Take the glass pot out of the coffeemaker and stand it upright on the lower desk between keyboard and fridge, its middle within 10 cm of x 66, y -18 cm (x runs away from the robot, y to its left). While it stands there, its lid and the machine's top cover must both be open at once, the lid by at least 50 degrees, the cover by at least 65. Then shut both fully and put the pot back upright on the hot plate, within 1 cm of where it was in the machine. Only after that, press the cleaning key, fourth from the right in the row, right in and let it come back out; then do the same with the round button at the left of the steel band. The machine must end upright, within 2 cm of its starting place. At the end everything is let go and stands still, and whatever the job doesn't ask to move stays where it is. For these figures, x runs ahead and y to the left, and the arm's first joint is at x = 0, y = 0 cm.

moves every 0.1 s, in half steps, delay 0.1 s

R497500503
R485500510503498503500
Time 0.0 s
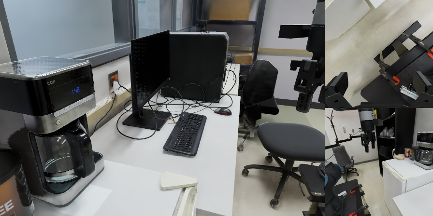C522 R579543357500600498585501553085

R467502520507496505500
R443502532511492509500
R420504544513488512500
R395504555519486516500
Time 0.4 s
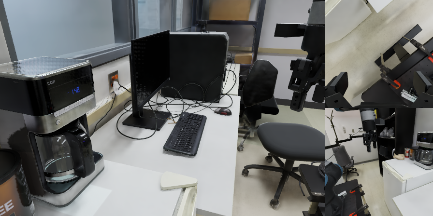C522 R574544360497600501584501555085

R373504563522484520500
R352506570525480523500
R334508573528478526500
R318510573532478528500
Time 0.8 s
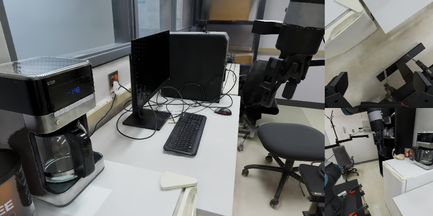C522 R559544368488599510579503561085

R305512570534476531500
R296514565537476534500
R289516558537476537500
R287518549537476537500
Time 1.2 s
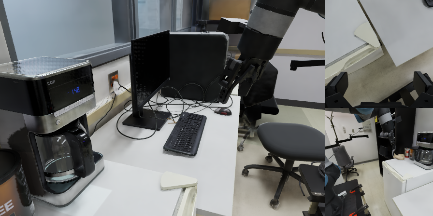C522 R535545377473594523572504569085

R290520539538476539500
R295524527538476539500
R301526516538478539500
R312530504535478538500
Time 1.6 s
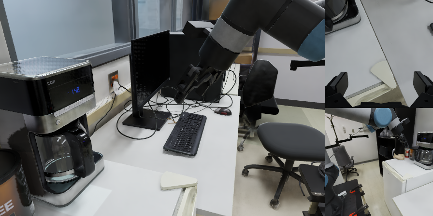C522 R509547382456583533564504576085

R326532493535480538500
R341534485532482538500
R357536477531484537500
R373536471528486534500
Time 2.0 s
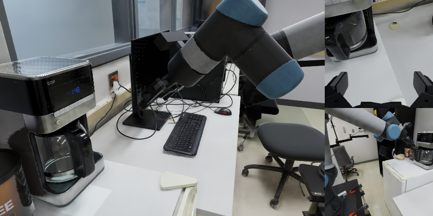C522 R488550381440569540557502582085

R392536468526488531500
R408534465522488529500
R425532467519490526500
R440530469515492521500
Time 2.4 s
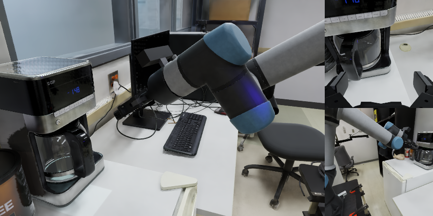C522 R476554378430556543553501585085

R455526475511494517500
R469520479509496511500
R481516487505498506500
R489510491
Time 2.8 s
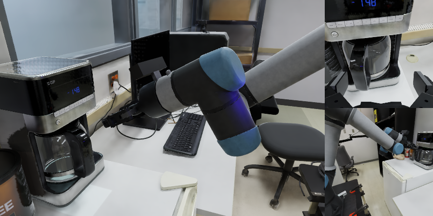C522 R470556375425549544551500586085

R495508494
R497506497
R499506498
R499506498
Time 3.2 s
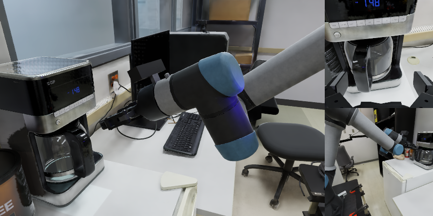C522 R470557374425548544551500586085

R499506498
R499504498
hold
hold
hold
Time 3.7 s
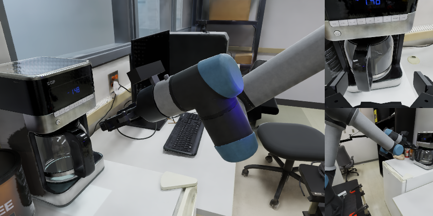C522 R469557374425549544551500586085

hold
R487504503
R451518513500504500500
R403536522499508498500
R360558529497512497500
R336574532496514495500
R337582530496514495500
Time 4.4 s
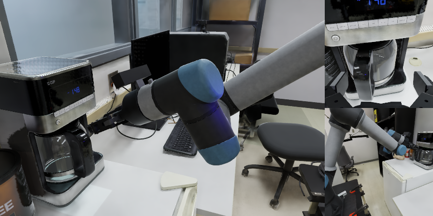C522 R457562377427549547554500584085

R366572524496512495500
R409554517497508497500
R447534508
R473520505
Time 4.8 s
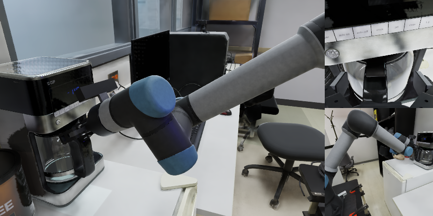C522 R442569380430551549557500582085

R488510502
R496506501
hold
hold
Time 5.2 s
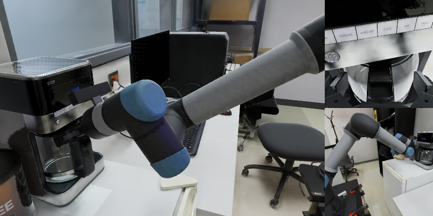C522 R440571380430551549558500582085

hold
hold
hold
R502498499500500500460
R500498500500500500460
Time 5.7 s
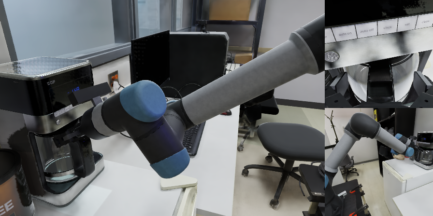C522 R440571380430552549558500582085

R500496500500500500460
hold
R500496500500500500460
R500496500500500500460
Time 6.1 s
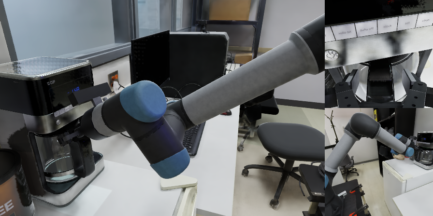C522 R440571380430552549558500582045

R500496500500500500460
R500496500501500502460
R500496500501500502466
R500496500501500502471
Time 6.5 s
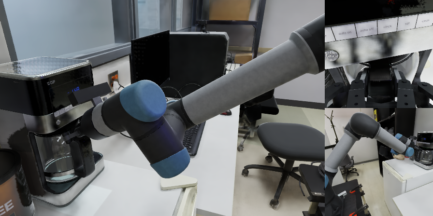C522 R441571380430552549558500582029

R500498500501500502471
R500498500500500500471
hold
hold
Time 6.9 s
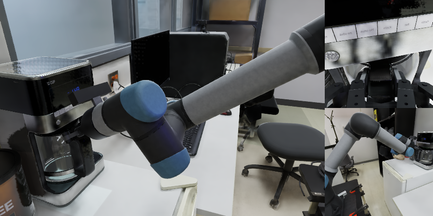C522 R441571380430552550558500582029

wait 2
R500490500
R500480500
R500482500
R498486501
R498490501
R497492500
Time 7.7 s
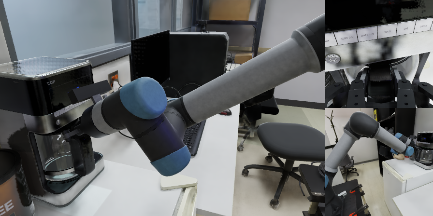C522 R441570380430552550558500582029

R497494500
R497494500
R498494501
R500496500
R500496500
hold
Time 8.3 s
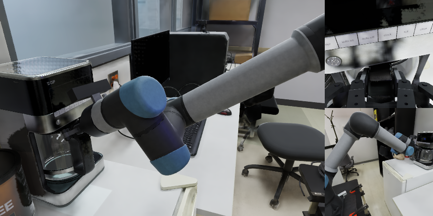C522 R440569380430552550558500582029

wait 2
R513500494
R552500477
R603498455
R659500434
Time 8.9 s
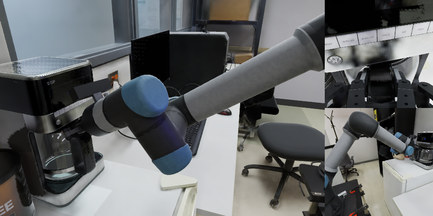C522 R444568379430552549558500582029

R700502420
R712504420
R684506433
R633506453
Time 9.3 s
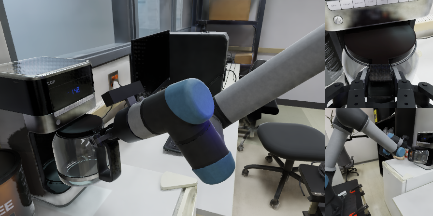C522 R466568369430552549558500582029

R583506471
R545506485
R522506492
R510506497
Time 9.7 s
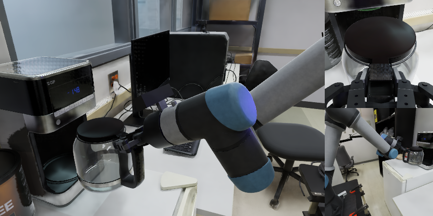C522 R476568366430551549558500582029

R500504500
R496502501
R491502502
R491500502
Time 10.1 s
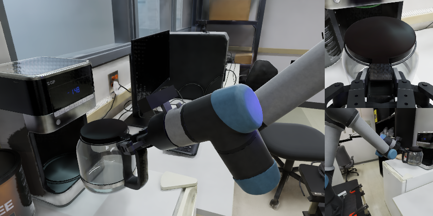C522 R478569366430552550558500582029

R491502502
R494504502
R496504501
R498504501
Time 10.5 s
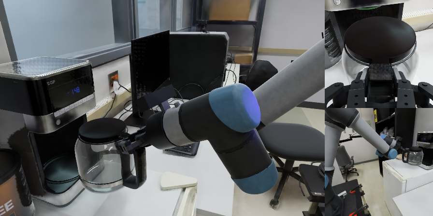C522 R476568366430551550558500582029

hold
R508506519
R531514568
R565526636497502497490
R611536705
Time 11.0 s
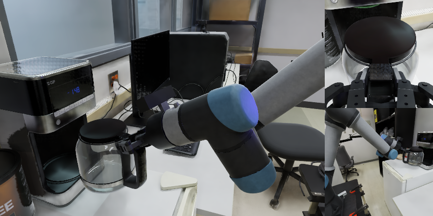C522 R478570370430552549558500582029

R599528679
R637528709
R671528717
R644518674
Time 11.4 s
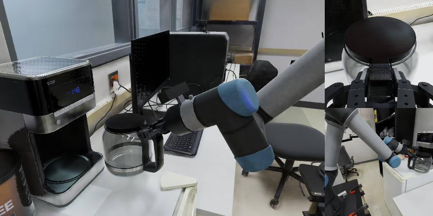C522 R492575395432554549558500581029

R671516675
R680512657503502503490
R678508640504502505490
R651502608504502505490
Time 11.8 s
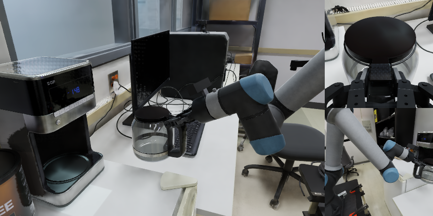C522 R512578416432554549559500581029

R606498570504502505490
R566494538
R537494519
R519494507
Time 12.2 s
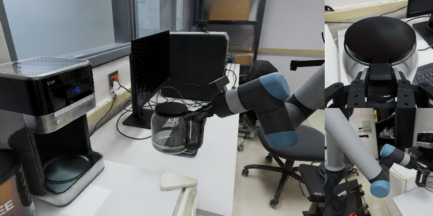C522 R524579425431552551559500580029

R510494502
R506492500
R504492499
R502494499
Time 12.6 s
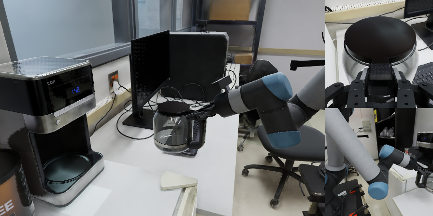C522 R525578425431552551560500580029

hold
hold
hold
hold
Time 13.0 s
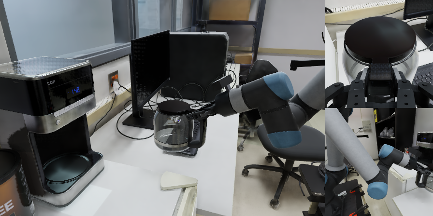C522 R525578425431551551560500580029

hold
R497518503
R492560506
R488616510
R489672509
R495708504
R503714495
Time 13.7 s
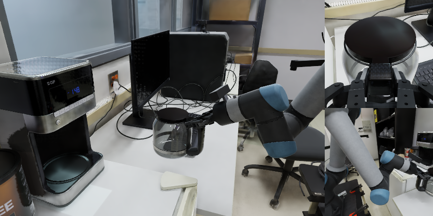C522 R524592426431551551560500580029

R509682489
R509628489
R508580491
R505544493
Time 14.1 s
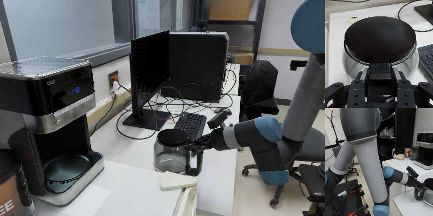C522 R525612425431551551560500580029

R502524496
R502514499
R500508500
R500506500
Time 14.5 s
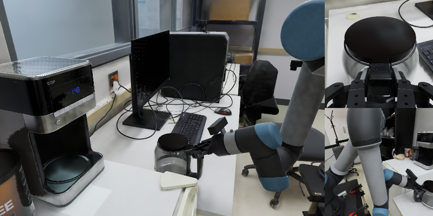C522 R525614425431551551560500580029

hold
hold
hold
hold
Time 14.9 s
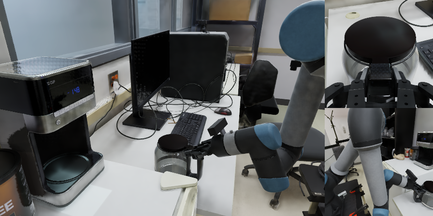C522 R525615425431551551560500580029

R500502500
R500506500
R500506500500500500540
R500506500500500500540
R500504500500500500540
R500502500500500500540
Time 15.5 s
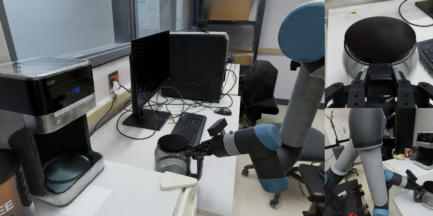C522 R525615425431551551560500580035

R496490501498486494540
R491480505495472488534
R489468509494460484519
R492460515493450480516
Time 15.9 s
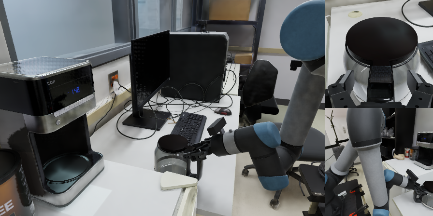C522 R524614426429554546554499584075

R497456521493446480510
R502454527492444478500
R506462526493452482500
R509470523494462487500
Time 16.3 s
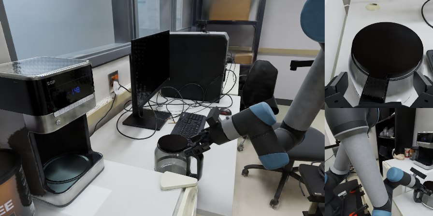C522 R524610428426562528533498594085

R508476519497470490500
R509482516496476493500
R507486515498480494500
R506488513498484494500
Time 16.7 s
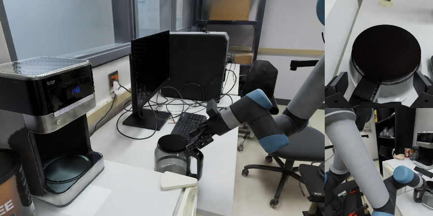C522 R524608430426565517521498598085

R505490512498486494500
R505492509499490496500
R505492509499490496500
R505492509499490496500
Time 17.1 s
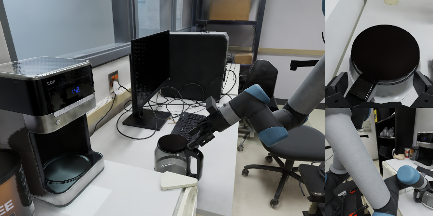C522 R525607431427567512516499599085

R505494509499490496500
R505494509499490496500
R505494509499490496500
R505494509497490497500
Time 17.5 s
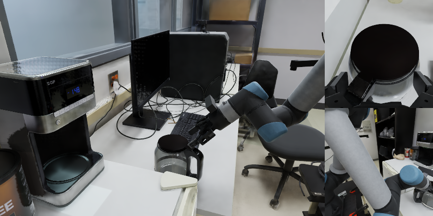C522 R525607432428568509511499599085

R505494509497490497500
R505494509497490497500
R505494509499490496500
R505494509499490496500
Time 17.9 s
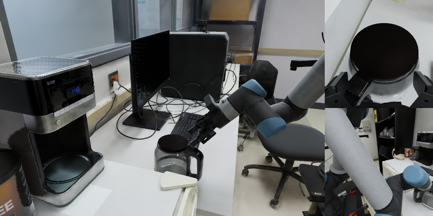C522 R526607433428569505507500600085

R504494507499490496500
R504494507500492497500
R504494505
R503496503
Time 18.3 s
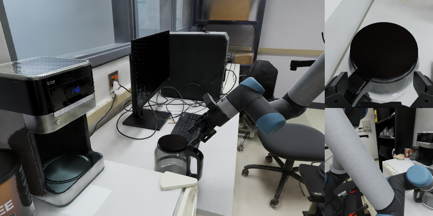C522 R526606434429571502503500600085

R503496503
R501496502
R501496502
R501496502
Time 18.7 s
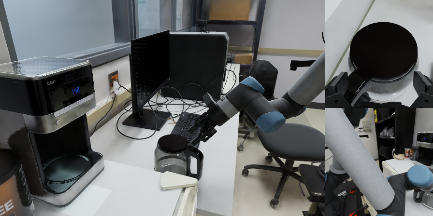C522 R526606434429571502502500600085

hold
hold
hold
R500512500
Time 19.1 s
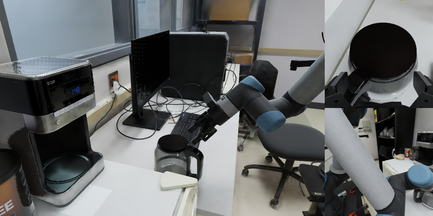C522 R526606434429571502502500600085

R500524503
R500528503
R500538503
R501542502
R500536500
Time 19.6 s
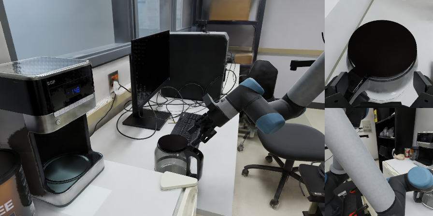C522 R526609434429571502502499600085

R500528500500498500500
R499520498499494498500
R499514498499492498500
R495510497500482500500
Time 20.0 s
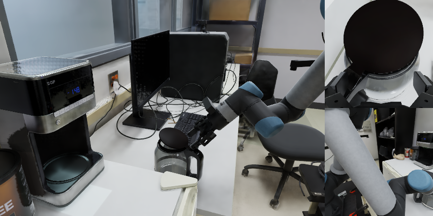C522 R526611435429571501501499600085

R490508495500472500500
R489506493503466500500
R486504493503464500500
R489502493503470500500
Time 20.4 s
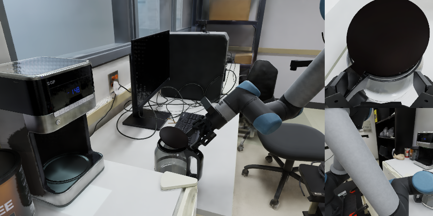C522 R525611434429570494490498599085

R492500494503478500500
R498490494500484500500
R500482494500490500500
R509468489500488500500
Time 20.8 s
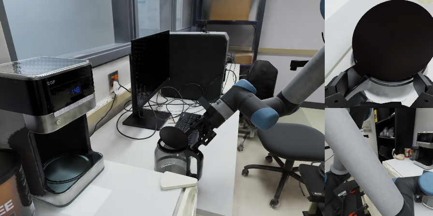C522 R524610434430571488481498598085

R518458487500486500500
R527454482500484500500
R534452479500482500500
R540460476500482500500
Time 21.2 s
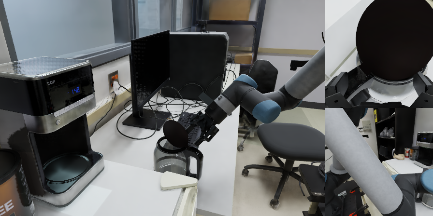C522 R526605432431571484475498597085

R541466474500482500500
R537476476500484500500
R537482476500486500500
R539488475500486500500
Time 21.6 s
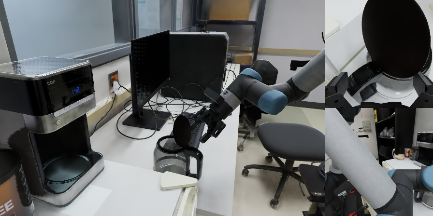C522 R531601430432571479468497595085

R530492480500490500500
R522496486500492500500
R520494499
R520490512
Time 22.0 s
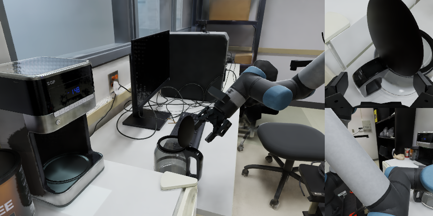C522 R534600428433571477464497593085

R522486520
R523482527
R519484523
R515444521
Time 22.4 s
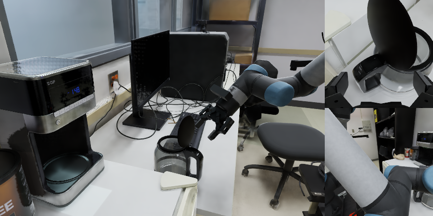C522 R537598430433571476464497593085

R513404518
R508364512
R506336508
R503368503
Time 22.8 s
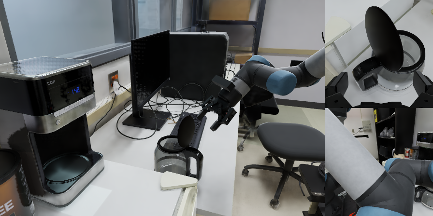C522 R538586432433571476464497593085

R503408500
R502448499
R500474500
R500488500
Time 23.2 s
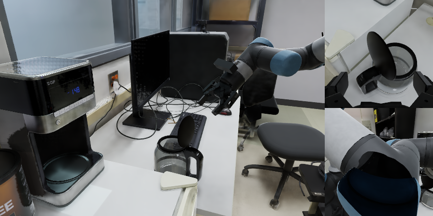C522 R539575432433571476464497593085

R500496500
hold
hold
hold
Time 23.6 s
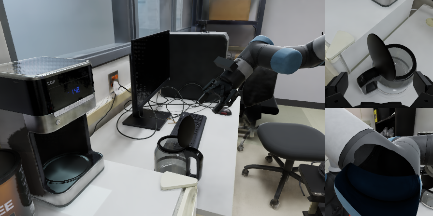C522 R539574433433571476464497593085

hold
R497502500
R490502501500502497500
R480502498499504493500
R466502497499506490500
R449502496501510486500
R432500494501514483500
R417498492503516482500
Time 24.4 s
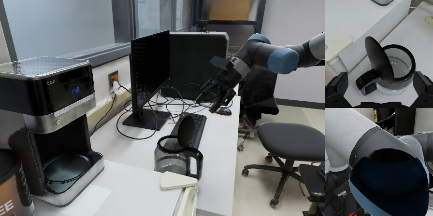C522 R534574432436573478467498594085

R402494489504522481500
R386490486506526482500
R372484482507530484500
R359476475510534487500
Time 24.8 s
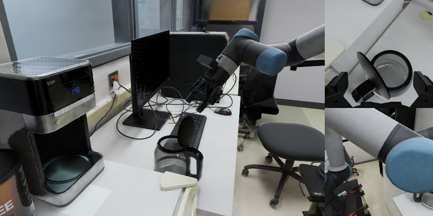C522 R522573431440579486475499597085

R345468466509538492500
R335460456510542497500
R327452444508546504500
R323442433508548509500
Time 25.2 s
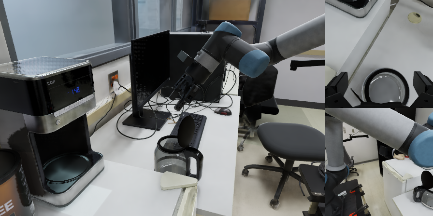C522 R504568428442581499491495600085

R319434420504550517500
R320428408502550524500
R326422396499550530500
R332418385496548535500
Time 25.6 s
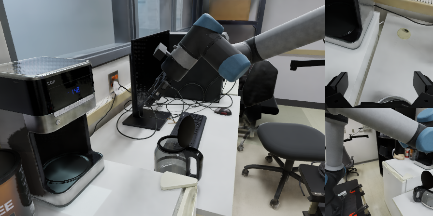C522 R483560418437577513513493599085

R343414376494546539500
R355414371491544542500
R368416368486540543500
R383420371485536541500
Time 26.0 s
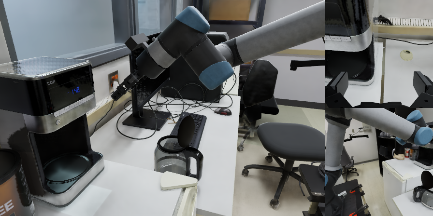C522 R464549404429566524532499595085

R400426375484530540500
R416434385484526537500
R433444399486522533500
R449456418486516527500
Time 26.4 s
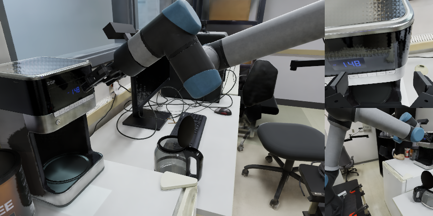C522 R452540390422555530543512590085

R464470439490512519500
R476484460492508512500
R485494476495504507500
R491500486
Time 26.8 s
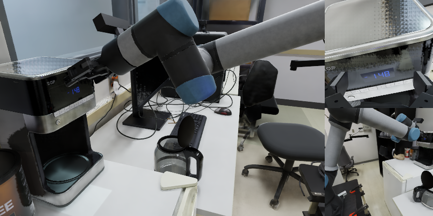C522 R448536383420550532546519587085

R494504492
R496506495
R496506495
R497506497
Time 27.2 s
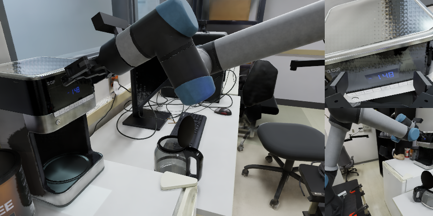C522 R448536383419550532546520587085

R499504498
hold
hold
hold
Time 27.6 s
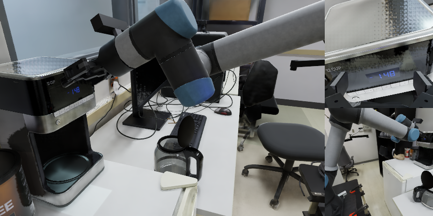C522 R448536382419550532546520587085

hold
R490500503
R478500508
R477500509
R481498508
R487496506
R493494504
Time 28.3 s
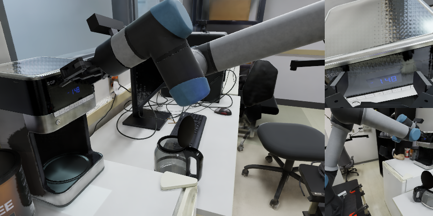C522 R445536383419550532546520587085

R497492503
R498492501
R498490501
R498490501
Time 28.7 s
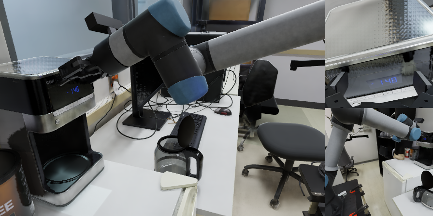C522 R445536383419550532546520587085

R498488501
R498488501
R500486500
R501480502
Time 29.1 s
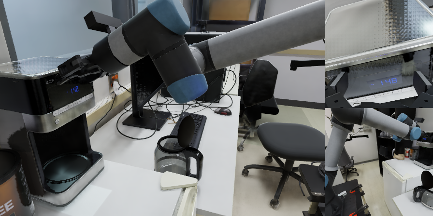C522 R444535383420550532546520587085

R501476502
R498462501
R498450501
R497436503
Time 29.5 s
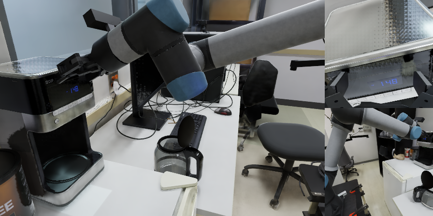C522 R444533384420551531546520586085

R495428504
R494432505501496502500
R491436505501490502500
R491450505501482502500
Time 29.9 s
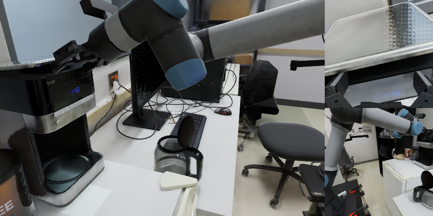C522 R443527384419551531545519587085

R492464506501478502500
R492474506501474502500
R494480508501472502500
R494484508500472503500
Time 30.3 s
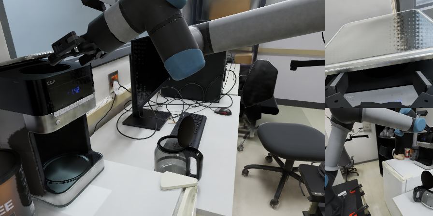C522 R441524384417550523537519591085

R494486508498474501500
R494488508498474501500
R492492506500476500500
R498490507510476499500
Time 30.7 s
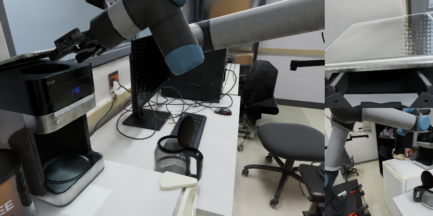C522 R440522384414550513526520594085

R502488506521476498500
R507484505530476495500
R508480506536476496500
R488450513533488508500
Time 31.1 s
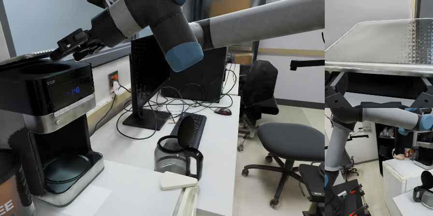C522 R440522385414550509517511598085

R467422520527498522500
R436396530521508534500
R412384538518516543500
R415402535512516539500
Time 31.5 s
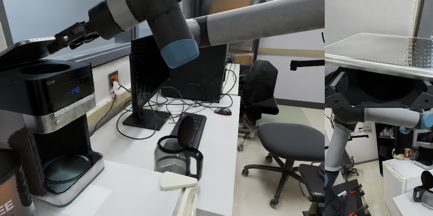C522 R435513387410541514516501599085

R425424529509514532500
R441446523506510526500
R450460519506508519500
R456468516504506517500
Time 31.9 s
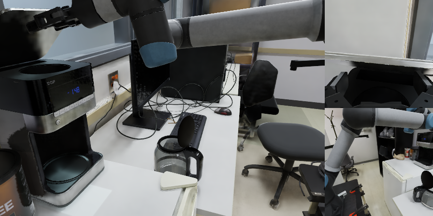C522 R426504391406528520521500598085

R459474516504506515500
R462476514503506513500
R468482511502504512500
R471484512502504512500
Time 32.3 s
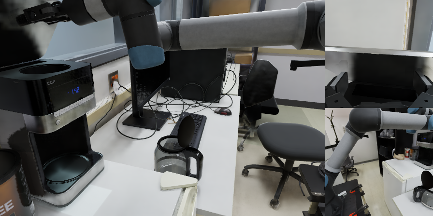C522 R422500393405522523524500597085

R472486510502504509500
R475488511502504509500
R477490509502504509500
R477492509502504509500
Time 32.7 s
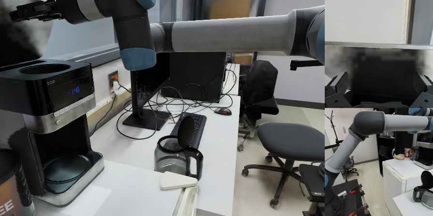C522 R418499394405518525525500597085

R478492508501504507500
R480494507501502507500
R482494507501502504500
R484496506501502504500
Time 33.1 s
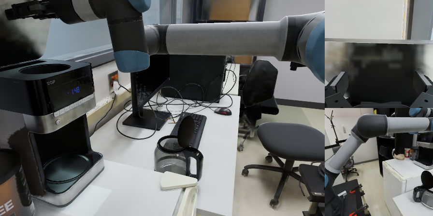C522 R416498395405514526526500596085

R487496506
R488496505501502504500
R488498505
R488498505
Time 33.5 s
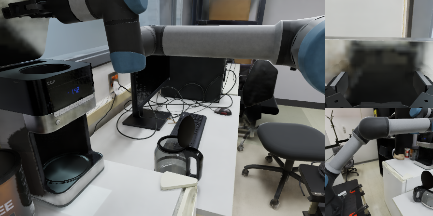C522 R414497396405513527527500596085

R490498503500502503500
R490498503
R491500502500502503500
R493500504
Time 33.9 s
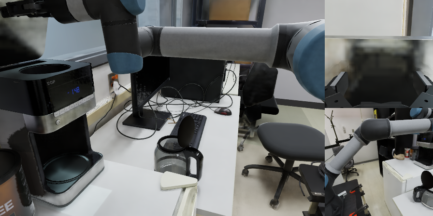C522 R413496396405511528528500596085

R493500504
R493500504501502502500
R493498504
R491498502501502502500
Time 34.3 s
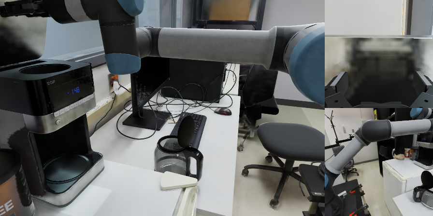C522 R412496397405510528528500596085

R491498502
R491500502500500503500
R494500502
R494502502
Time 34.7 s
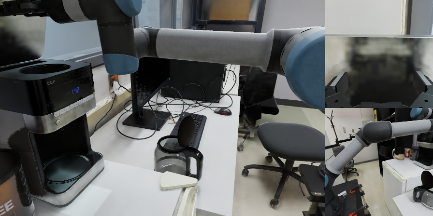C522 R411496397405509529529500596085

hold
hold
hold
hold
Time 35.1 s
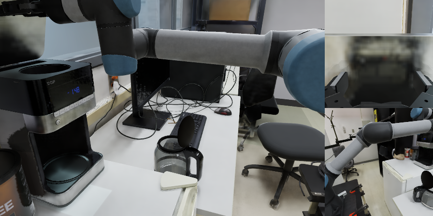C522 R411496397405509529529500596085

hold
R504504499500500497500
R515516496498502491500
R532536489494502484500
R556554479492504475500
R584572466490504467500
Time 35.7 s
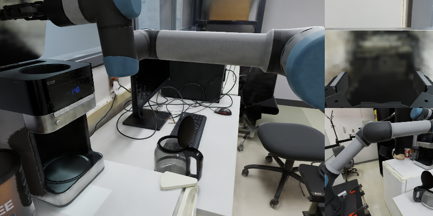C522 R413500396405513529529501596085

R610588454488504461500
R632600446488504458500
R642604442486504459500
R638596443490504464500
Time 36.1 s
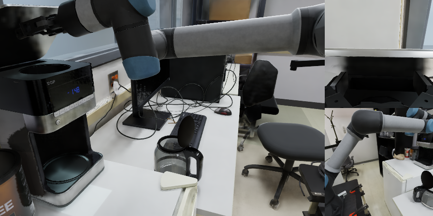C522 R425512392409530529531501595085

R616574454492504472500
R582546467496502483500
R553522479497502490500
R528506487
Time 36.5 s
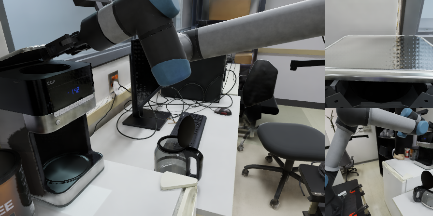C522 R437521387414541529532500595085

R516498491
R510494494
R506492495
R505492496
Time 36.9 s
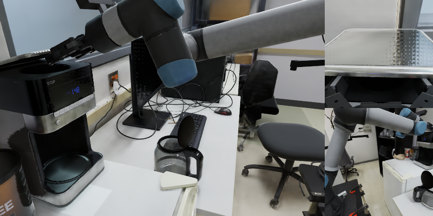C522 R439522386414542529532501595085

R503492497
R502494499
hold
hold
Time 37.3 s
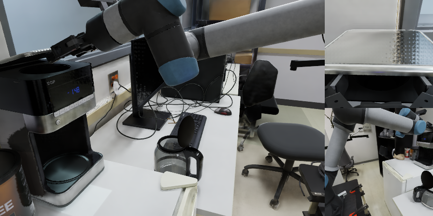C522 R439521386414542529533500595085

hold
hold
R516520494
R549552480
R567566474
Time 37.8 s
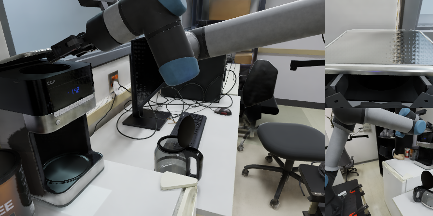C522 R440522385414542529533500595085

R559558477
R544540484
R525522489
R513512494
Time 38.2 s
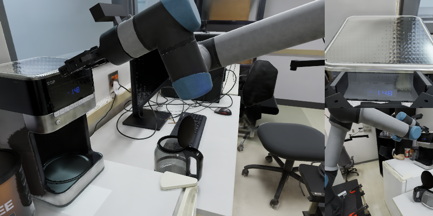C522 R447528383414542529533500595085

R506506498
R504502499
hold
hold
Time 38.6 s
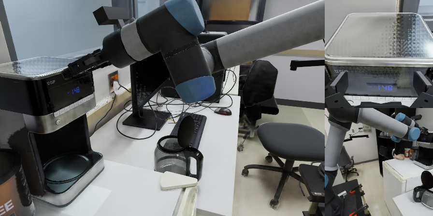C522 R448529382414542529532500595085

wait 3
R505506509
R523522527500502497500
R551548557499506496500
R589578590499510493500
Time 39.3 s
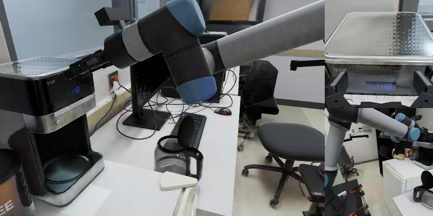C522 R450531384415543530533500594085

R631608617498516491500
R673632637498520488500
R645608610498516491500
R675620611498518491500
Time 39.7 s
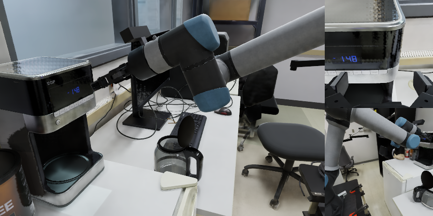C522 R465544398418546535539500592085

R703630604497520490500
R668604581496516493500
R697614575495518491500
R719618564494520490500
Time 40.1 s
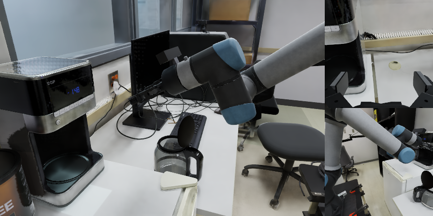C522 R487557409423549540546499589085

R678594546495516491500
R697598535495518491500
R704596519495518491500
R712594506494520492500
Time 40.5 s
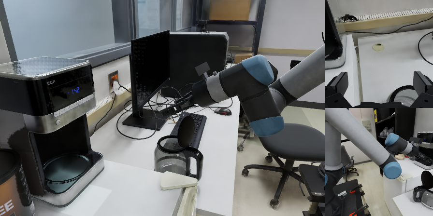C522 R510570415428553545552499585085

R705588494494520492500
R677572486495516494500
R633552484496512495500
R586534487497508497500
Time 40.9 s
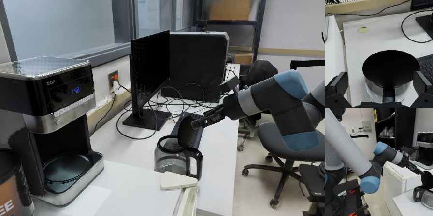C522 R534580414433556549559500581085

R550520491
R525510495
R512506498
R506502500
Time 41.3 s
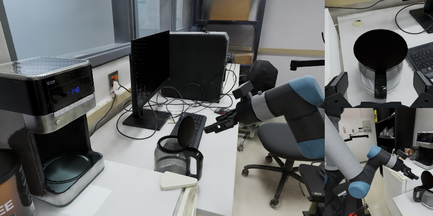C522 R540582413435557549560500580085

hold
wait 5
R485508510
R454532536
R415568567
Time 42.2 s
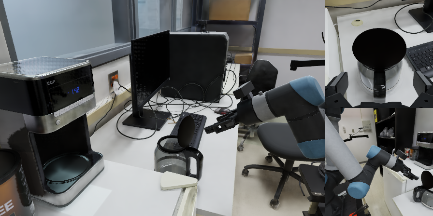C522 R539582414435557550560500580085

R380606591
R369630595
R384626580
R417596554
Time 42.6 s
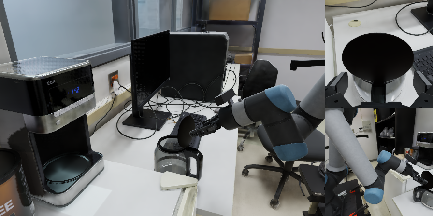C522 R526594425435557550560500580085

R448564531
R470536515
R484520506
R493512501
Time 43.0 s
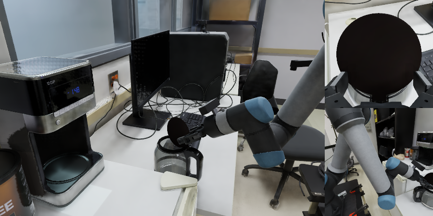C522 R520601429435557550560500580085

R496508498
R497504500
R499502498
hold
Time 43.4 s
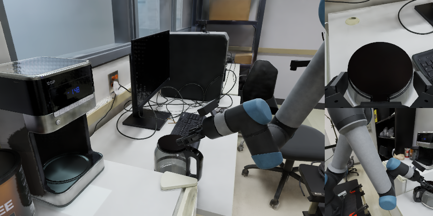C522 R519602429435557550560500580085

hold
R503508497
R510528494503502503500
R521552485505502506500
R530572477506502510500
R538580471506500510500
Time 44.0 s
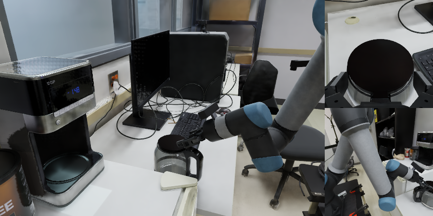C522 R520606428434555551561500579085

R535568473505500509500
R529548481505500506500
R519530489
R513516494
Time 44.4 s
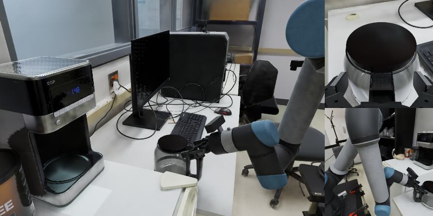C522 R524614425432552552561500579085

R509508498
R506504500
R504502502
R504502502
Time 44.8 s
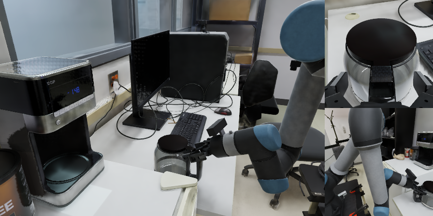C522 R525614424432551552561500579085

hold
hold
hold
hold
R499500498500500500460
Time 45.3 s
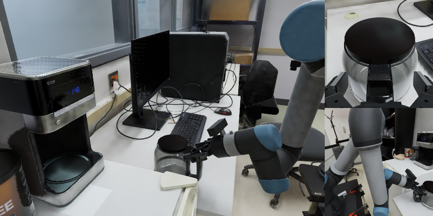C522 R525615424432551552561500579085

R499500498500500500460
R499500498500500500460
hold
R499500498500500500460
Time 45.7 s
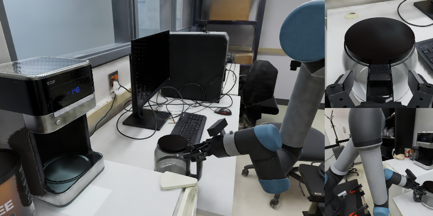C522 R525615424432551552561500579057

R499500498500500500460
R497500500500500500460
R498500501500500500460
R498500501500500500467
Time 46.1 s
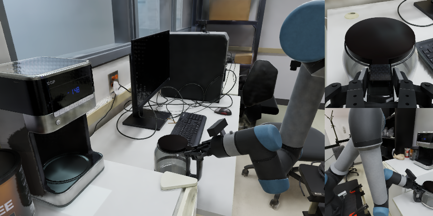C522 R525615424432551552561500579029

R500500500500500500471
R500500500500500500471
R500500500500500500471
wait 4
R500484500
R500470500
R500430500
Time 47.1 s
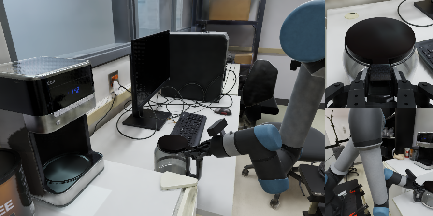C522 R525614424432552552561500579029

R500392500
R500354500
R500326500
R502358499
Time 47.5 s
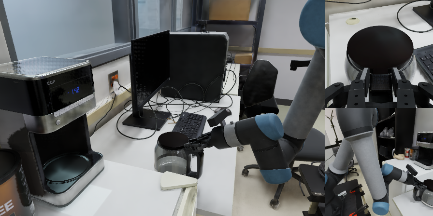C522 R525602425432552552561500579023

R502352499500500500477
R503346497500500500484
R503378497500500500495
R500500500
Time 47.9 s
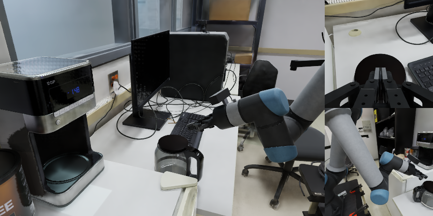C522 R525584425432552552561500579001

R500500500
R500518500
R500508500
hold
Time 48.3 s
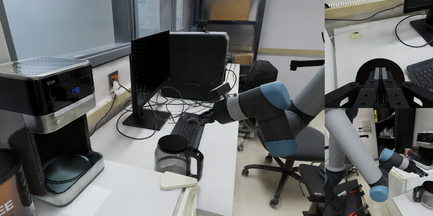C522 R525584425432552552561500579001

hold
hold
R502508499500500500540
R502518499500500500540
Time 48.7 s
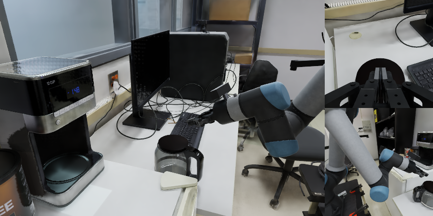C522 R525584425432552552561500579001

R502530499500500500540
R502540499500500500540
R502546499500500500540
R502542499500500500540
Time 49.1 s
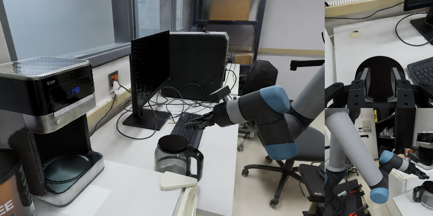C522 R525588425432552552561500579041

R502544499500500500540
R502544499500500500540
R502546499500500500533
R502548499500500500519
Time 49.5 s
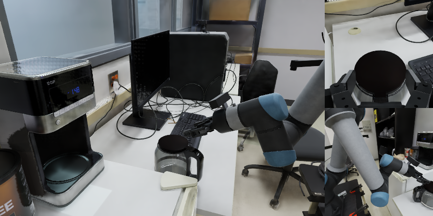C522 R525593425432552552561500579079

R502546499500500500506
R502546499
R502546499
R502546499
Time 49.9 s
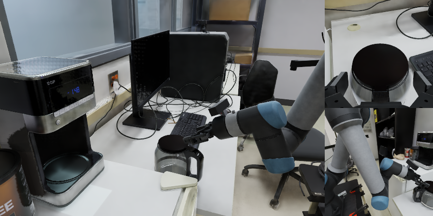C522 R525599424432552552561500579085

R502544499
R500540500
R500536500
R500532500
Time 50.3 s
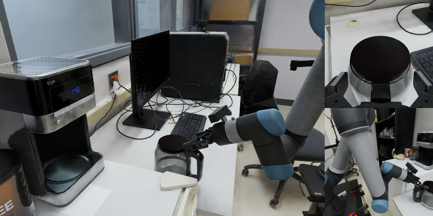C522 R525604424432552552561500579085

R500530500
R500528500
R500524500
R500522500
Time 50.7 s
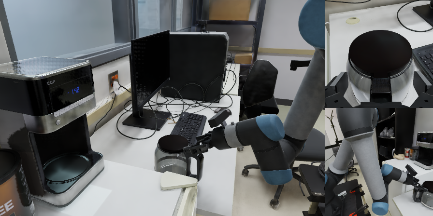C522 R525608424432552552561500579085

R498520501
R498518501
R498516501
R498514501
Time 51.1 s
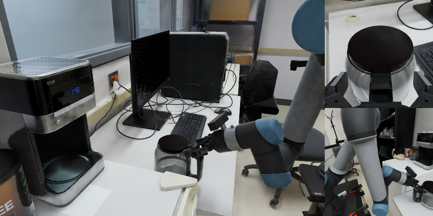C522 R525610424432552552561500579085

R500512500
R500512500
R500510500
R500508500
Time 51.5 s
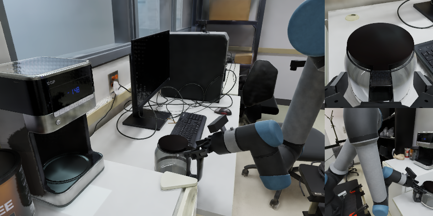C522 R525612424432552552561500579085

R498508501
R498508501
R498508501
R498508501
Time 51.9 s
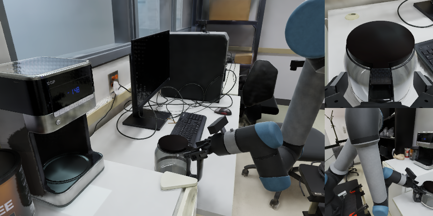C522 R525613424432552552561500579085

R500508500
R500508500
R500508500
R500508500
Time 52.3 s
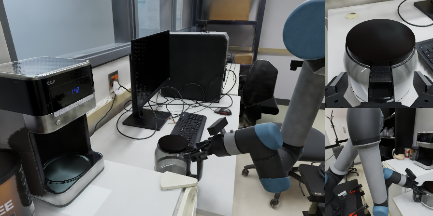C522 R525614424432552552561500579085

R498506501
R500504503
hold
hold
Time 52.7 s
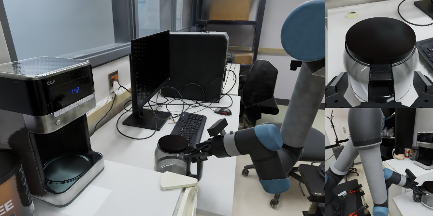C522 R525615424432552552561500579085

hold
hold
R500500500500500500460
R500500500500500500460
R500500500500500500460
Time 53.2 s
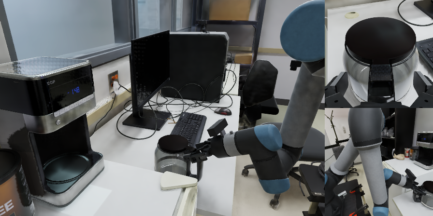C522 R525615424432552552561500579085

hold
R500500500500500500460
R500500500500500500460
R500500500500500500460
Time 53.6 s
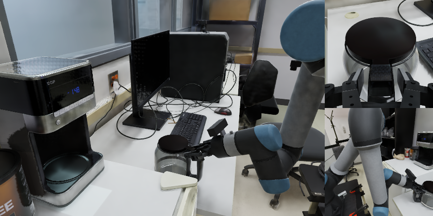C522 R525615424432552552561500579045

R500500500500500500460
R500500500500500500466
R500500500500500500471
R500500500500500500471
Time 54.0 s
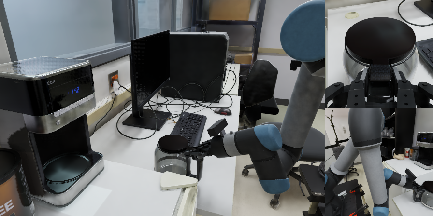C522 R525615424432552552561500579029

R500500500500500500471
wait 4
R500486500
R500470500
R500430500
R500394500
R500354500
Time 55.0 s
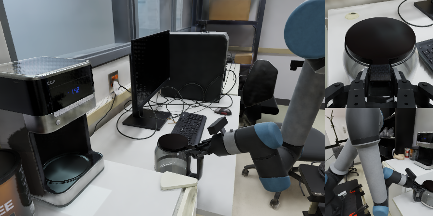C522 R525611424432552552561500579029

R500328500
R500358500
R502350499
R502344499
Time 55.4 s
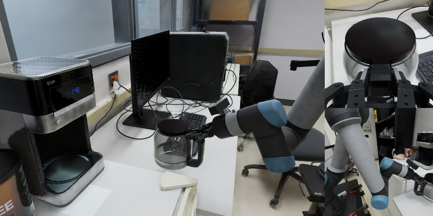C522 R525593424432552552561500579029

R502374499
R502408499
R502442499
R500466500
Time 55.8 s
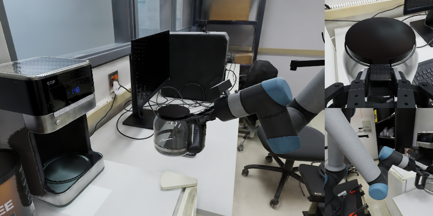C522 R525580424432552552561500579029

R500478500
R500484500
R500488500
R500492500
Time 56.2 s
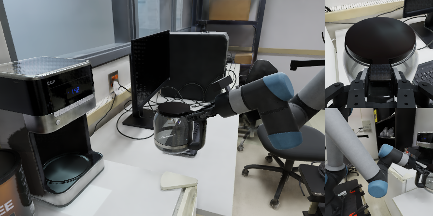C522 R525578424432552552561500579029

R498496501
R498500501
hold
hold
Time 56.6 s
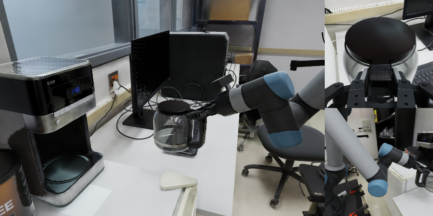C522 R525577424432551552561500579029

R500504500
R500504500
R488504492
R453502472499500498490
R403498435497498497490
R349490387
R304482330
R335484351
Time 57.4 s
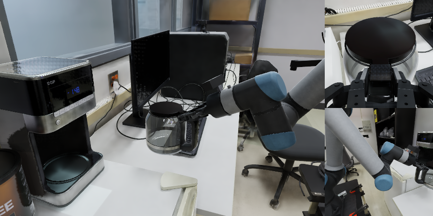C522 R512576416432552552560500580029

R324476311499498498490
R326468278500496500490
R365474316
R370468293
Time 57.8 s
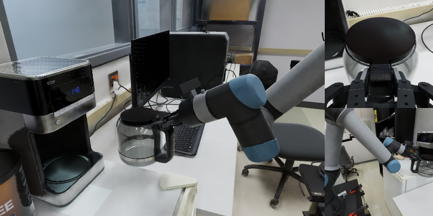C522 R491573393432553551560500580029

R389468298501496502490
R413472322
R440480370
R466490416
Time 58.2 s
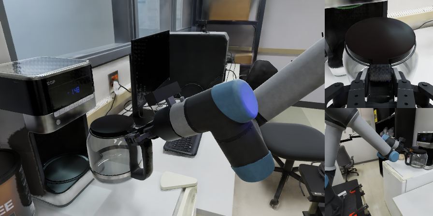C522 R478569371431552550559500581029

R483496455
R493500477
R498502488
R499502493
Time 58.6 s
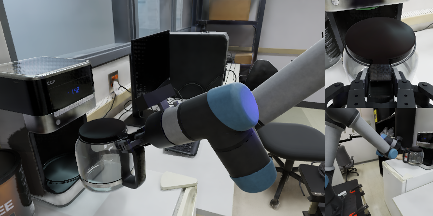C522 R476568366430552550558500581029

R499502496
hold
hold
hold
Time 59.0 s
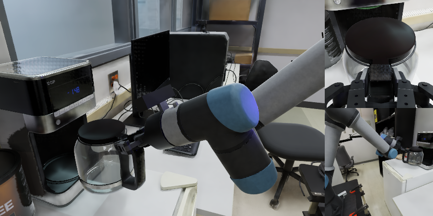C522 R476568366431552550558500581029

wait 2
R484500509
R438500523
R380500544
R328500567
R299502581
R301506584
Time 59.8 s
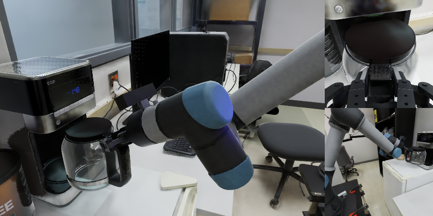C522 R461568371431552550558500581029

R339506573
R391506553
R435504534
R467502520
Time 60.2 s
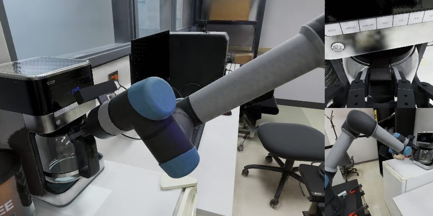C522 R443569378431552550558500581029

R483500511
R494500508
R497500505
R498500504
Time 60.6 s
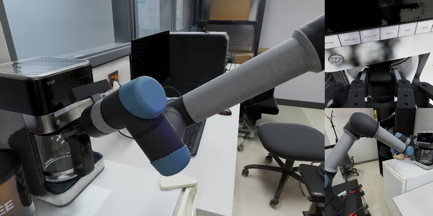C522 R441569380431552550558500581029

R500500503
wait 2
R502502499
R502504499
R502506499
R502508499
R502508499
R502508499
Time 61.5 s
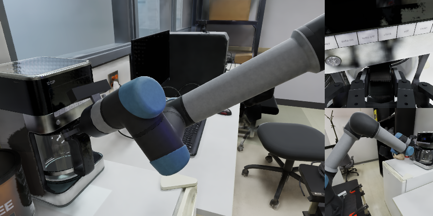C522 R440570380431552550558500581029

R502508499
R502506499501500502540
R502504499501500502540
R502502499500500500540
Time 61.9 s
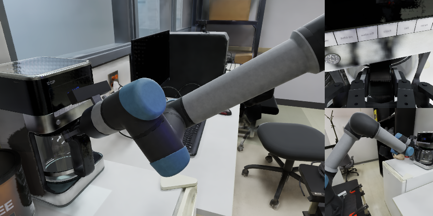C522 R441570380430551550558500581029

R502500499500500500540
R500500500500500500540
R500500500500500500534
R500498500500500500520
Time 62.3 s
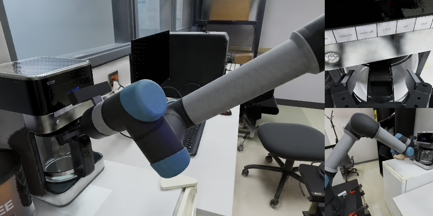C522 R441570380430551550558500581069

R500500500500500500516
R500500500500500500511
hold
hold
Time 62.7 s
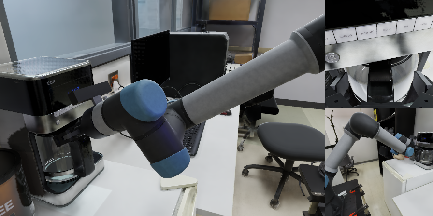C522 R441570380430551550558500581085

hold
R510494497
R520490493500498500500
R531484490500496500500
R537478487501494502500
R543460489501484504492
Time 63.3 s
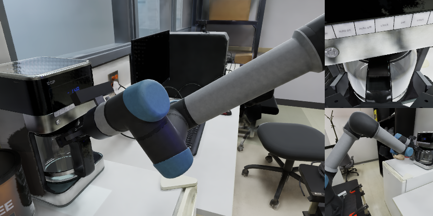C522 R443570379430552549558500582085

R552446493502472506492
R545440501501466507474
R538440507502462509474
R529442512502460509464
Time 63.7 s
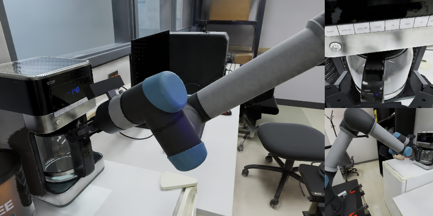C522 R449565378424550541548500588077

R523446515502460509465
R517450517502460509460
R513454518502460509462
R510456518504460507460
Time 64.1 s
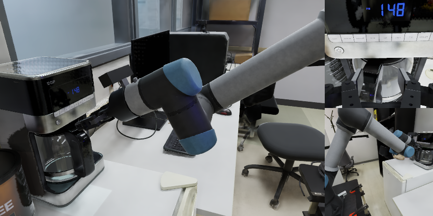C522 R451560380417548528533501594042

R508458519504460507460
R502458524503456510471
R496458529503450510478
R495466525502460509491
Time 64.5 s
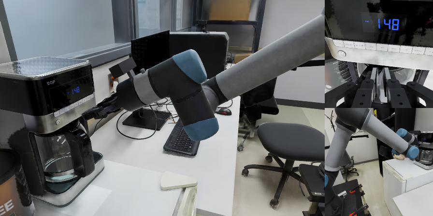C522 R451556382412545514516501599003

R497472518502472506500
R499482511501484504500
R499488508500492503500
R500492506
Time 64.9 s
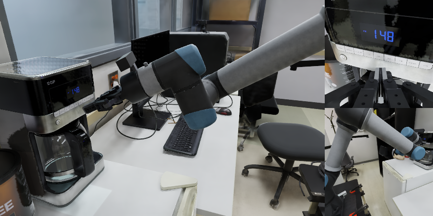C522 R451554384410543503504500600001

R498494504
R500496503
hold
hold
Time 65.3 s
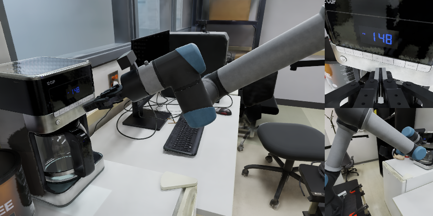C522 R451553385409542502503501600001

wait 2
R498500501
R496500501
R494500502
R493502501
R491502502
R491504502
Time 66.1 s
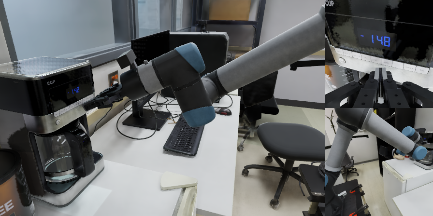C522 R450552385409542503503500600001

R491504502
R491504502
R493504501
R493504501
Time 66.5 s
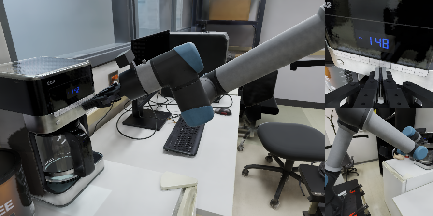C522 R449552386409542503503500600001

R493506501
R493506501
R494506500
R496506498
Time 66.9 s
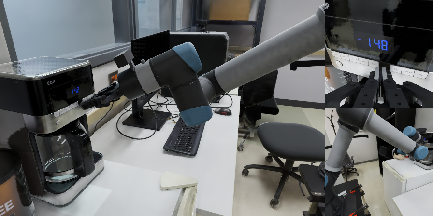C522 R449552386409542503503500600001

R496506498
R497506497
R497506497
R497506497
R497506497
R497506497
R508506494
R516506491
R517508480
R515508469
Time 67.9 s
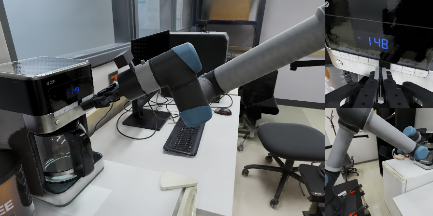C522 R449553386409542503503501600001

R506508461
R498508454
R493510451
R489510449
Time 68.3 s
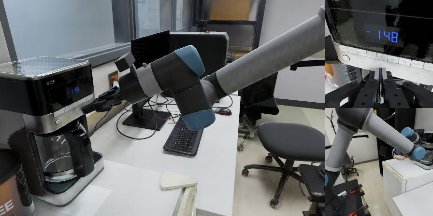C522 R450554382409542503503501600001

R486512449
R487514456
R486514459
R488514461
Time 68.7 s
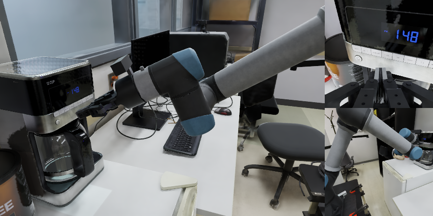C522 R448555377409542503503501600001

R486514462
R486512462
R487512463
R489510468
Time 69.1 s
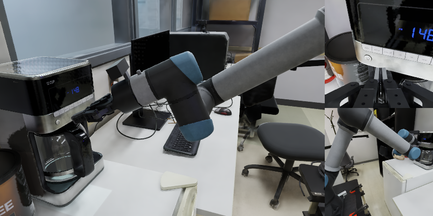C522 R447556373409542503503501600001

R490510469
R490510472
R491510474
R493508480
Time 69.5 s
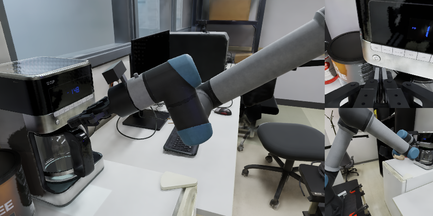C522 R446557369409542503503501600001

R491506484
R490506485
R488504486
R488506486
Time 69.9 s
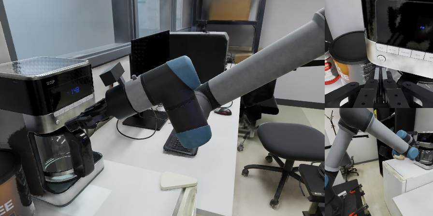C522 R445557368409542503503501600001

R490506488
R491506489
R492506491
R494506492
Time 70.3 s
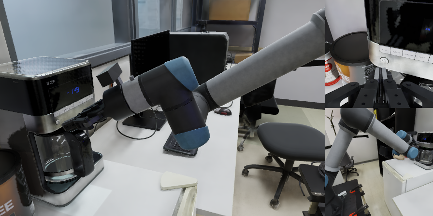C522 R444557367409542503503500600001

R493506495
R492504496
R492504496
R493504498
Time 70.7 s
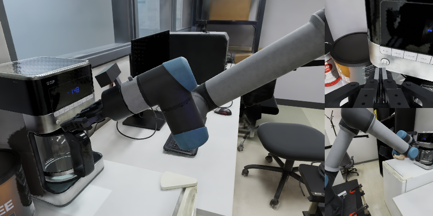C522 R443557367409542503503500600001

R493506498
R493506498
R492506499
R492506499
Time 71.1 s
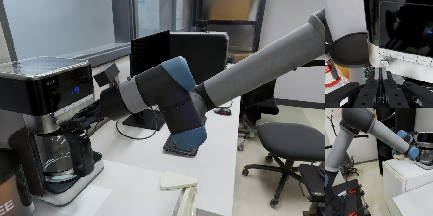C522 R442557367409542503503500600001

R492506499
R492506499
R493504498
R495504497
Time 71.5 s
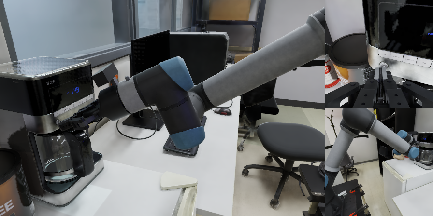C522 R441557368409542503503500600001

R496504498
R497504497
R497504497
R497504497
R497504497
R497504497
R500506497
R510504494
R522504489
R531504484
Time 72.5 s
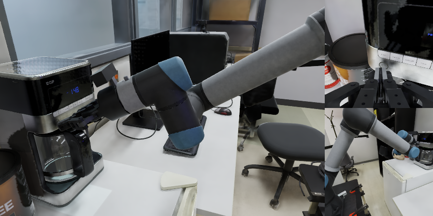C522 R441558367409542503503501600001

R533502483
R534496484501500502540
R533492483501500502540
R531488484501500502540
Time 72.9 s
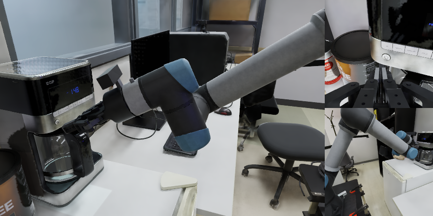C522 R445559366409542503503501600001

R530488483500500500540
R528486484500498500529
R527488485500498500514
R522488486
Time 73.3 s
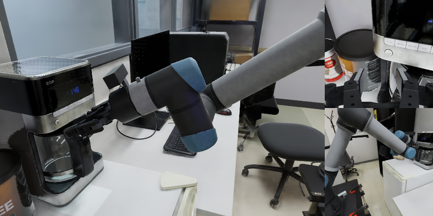C522 R448558365410542503503501600041

R534478482501500502540
R544466478501500502540
R540468482501500502540
R531474484500500500540
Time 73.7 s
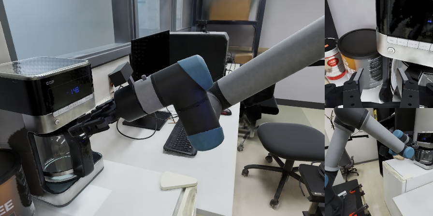C522 R452555363409542503503500600056

R519482489500500500529
R511490491500498500515
R506494492
R505496493
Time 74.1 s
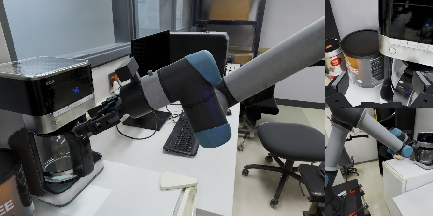C522 R454553362409542503503500600084

R503496495
R502498496
hold
hold
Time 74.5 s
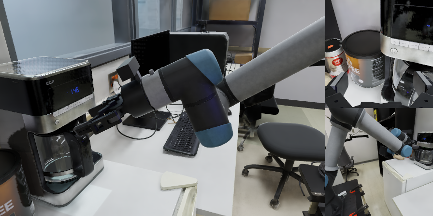C522 R455553362409542502503500600085

hold
hold
hold
hold
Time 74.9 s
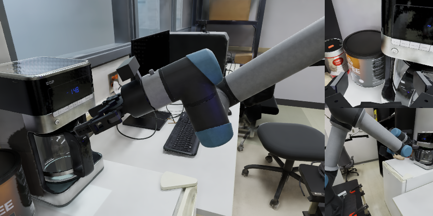C522 R455553362409542502503500600085

hold
hold
hold
hold
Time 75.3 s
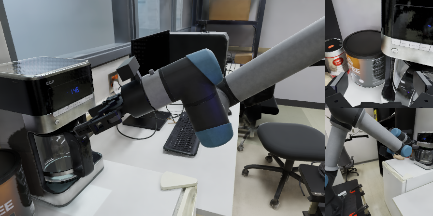C522 R455553362409542502503500600085

hold
hold
hold
hold
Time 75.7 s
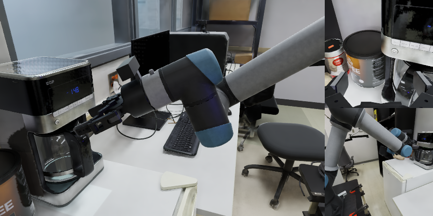C522 R455553362409542502503500600085

done
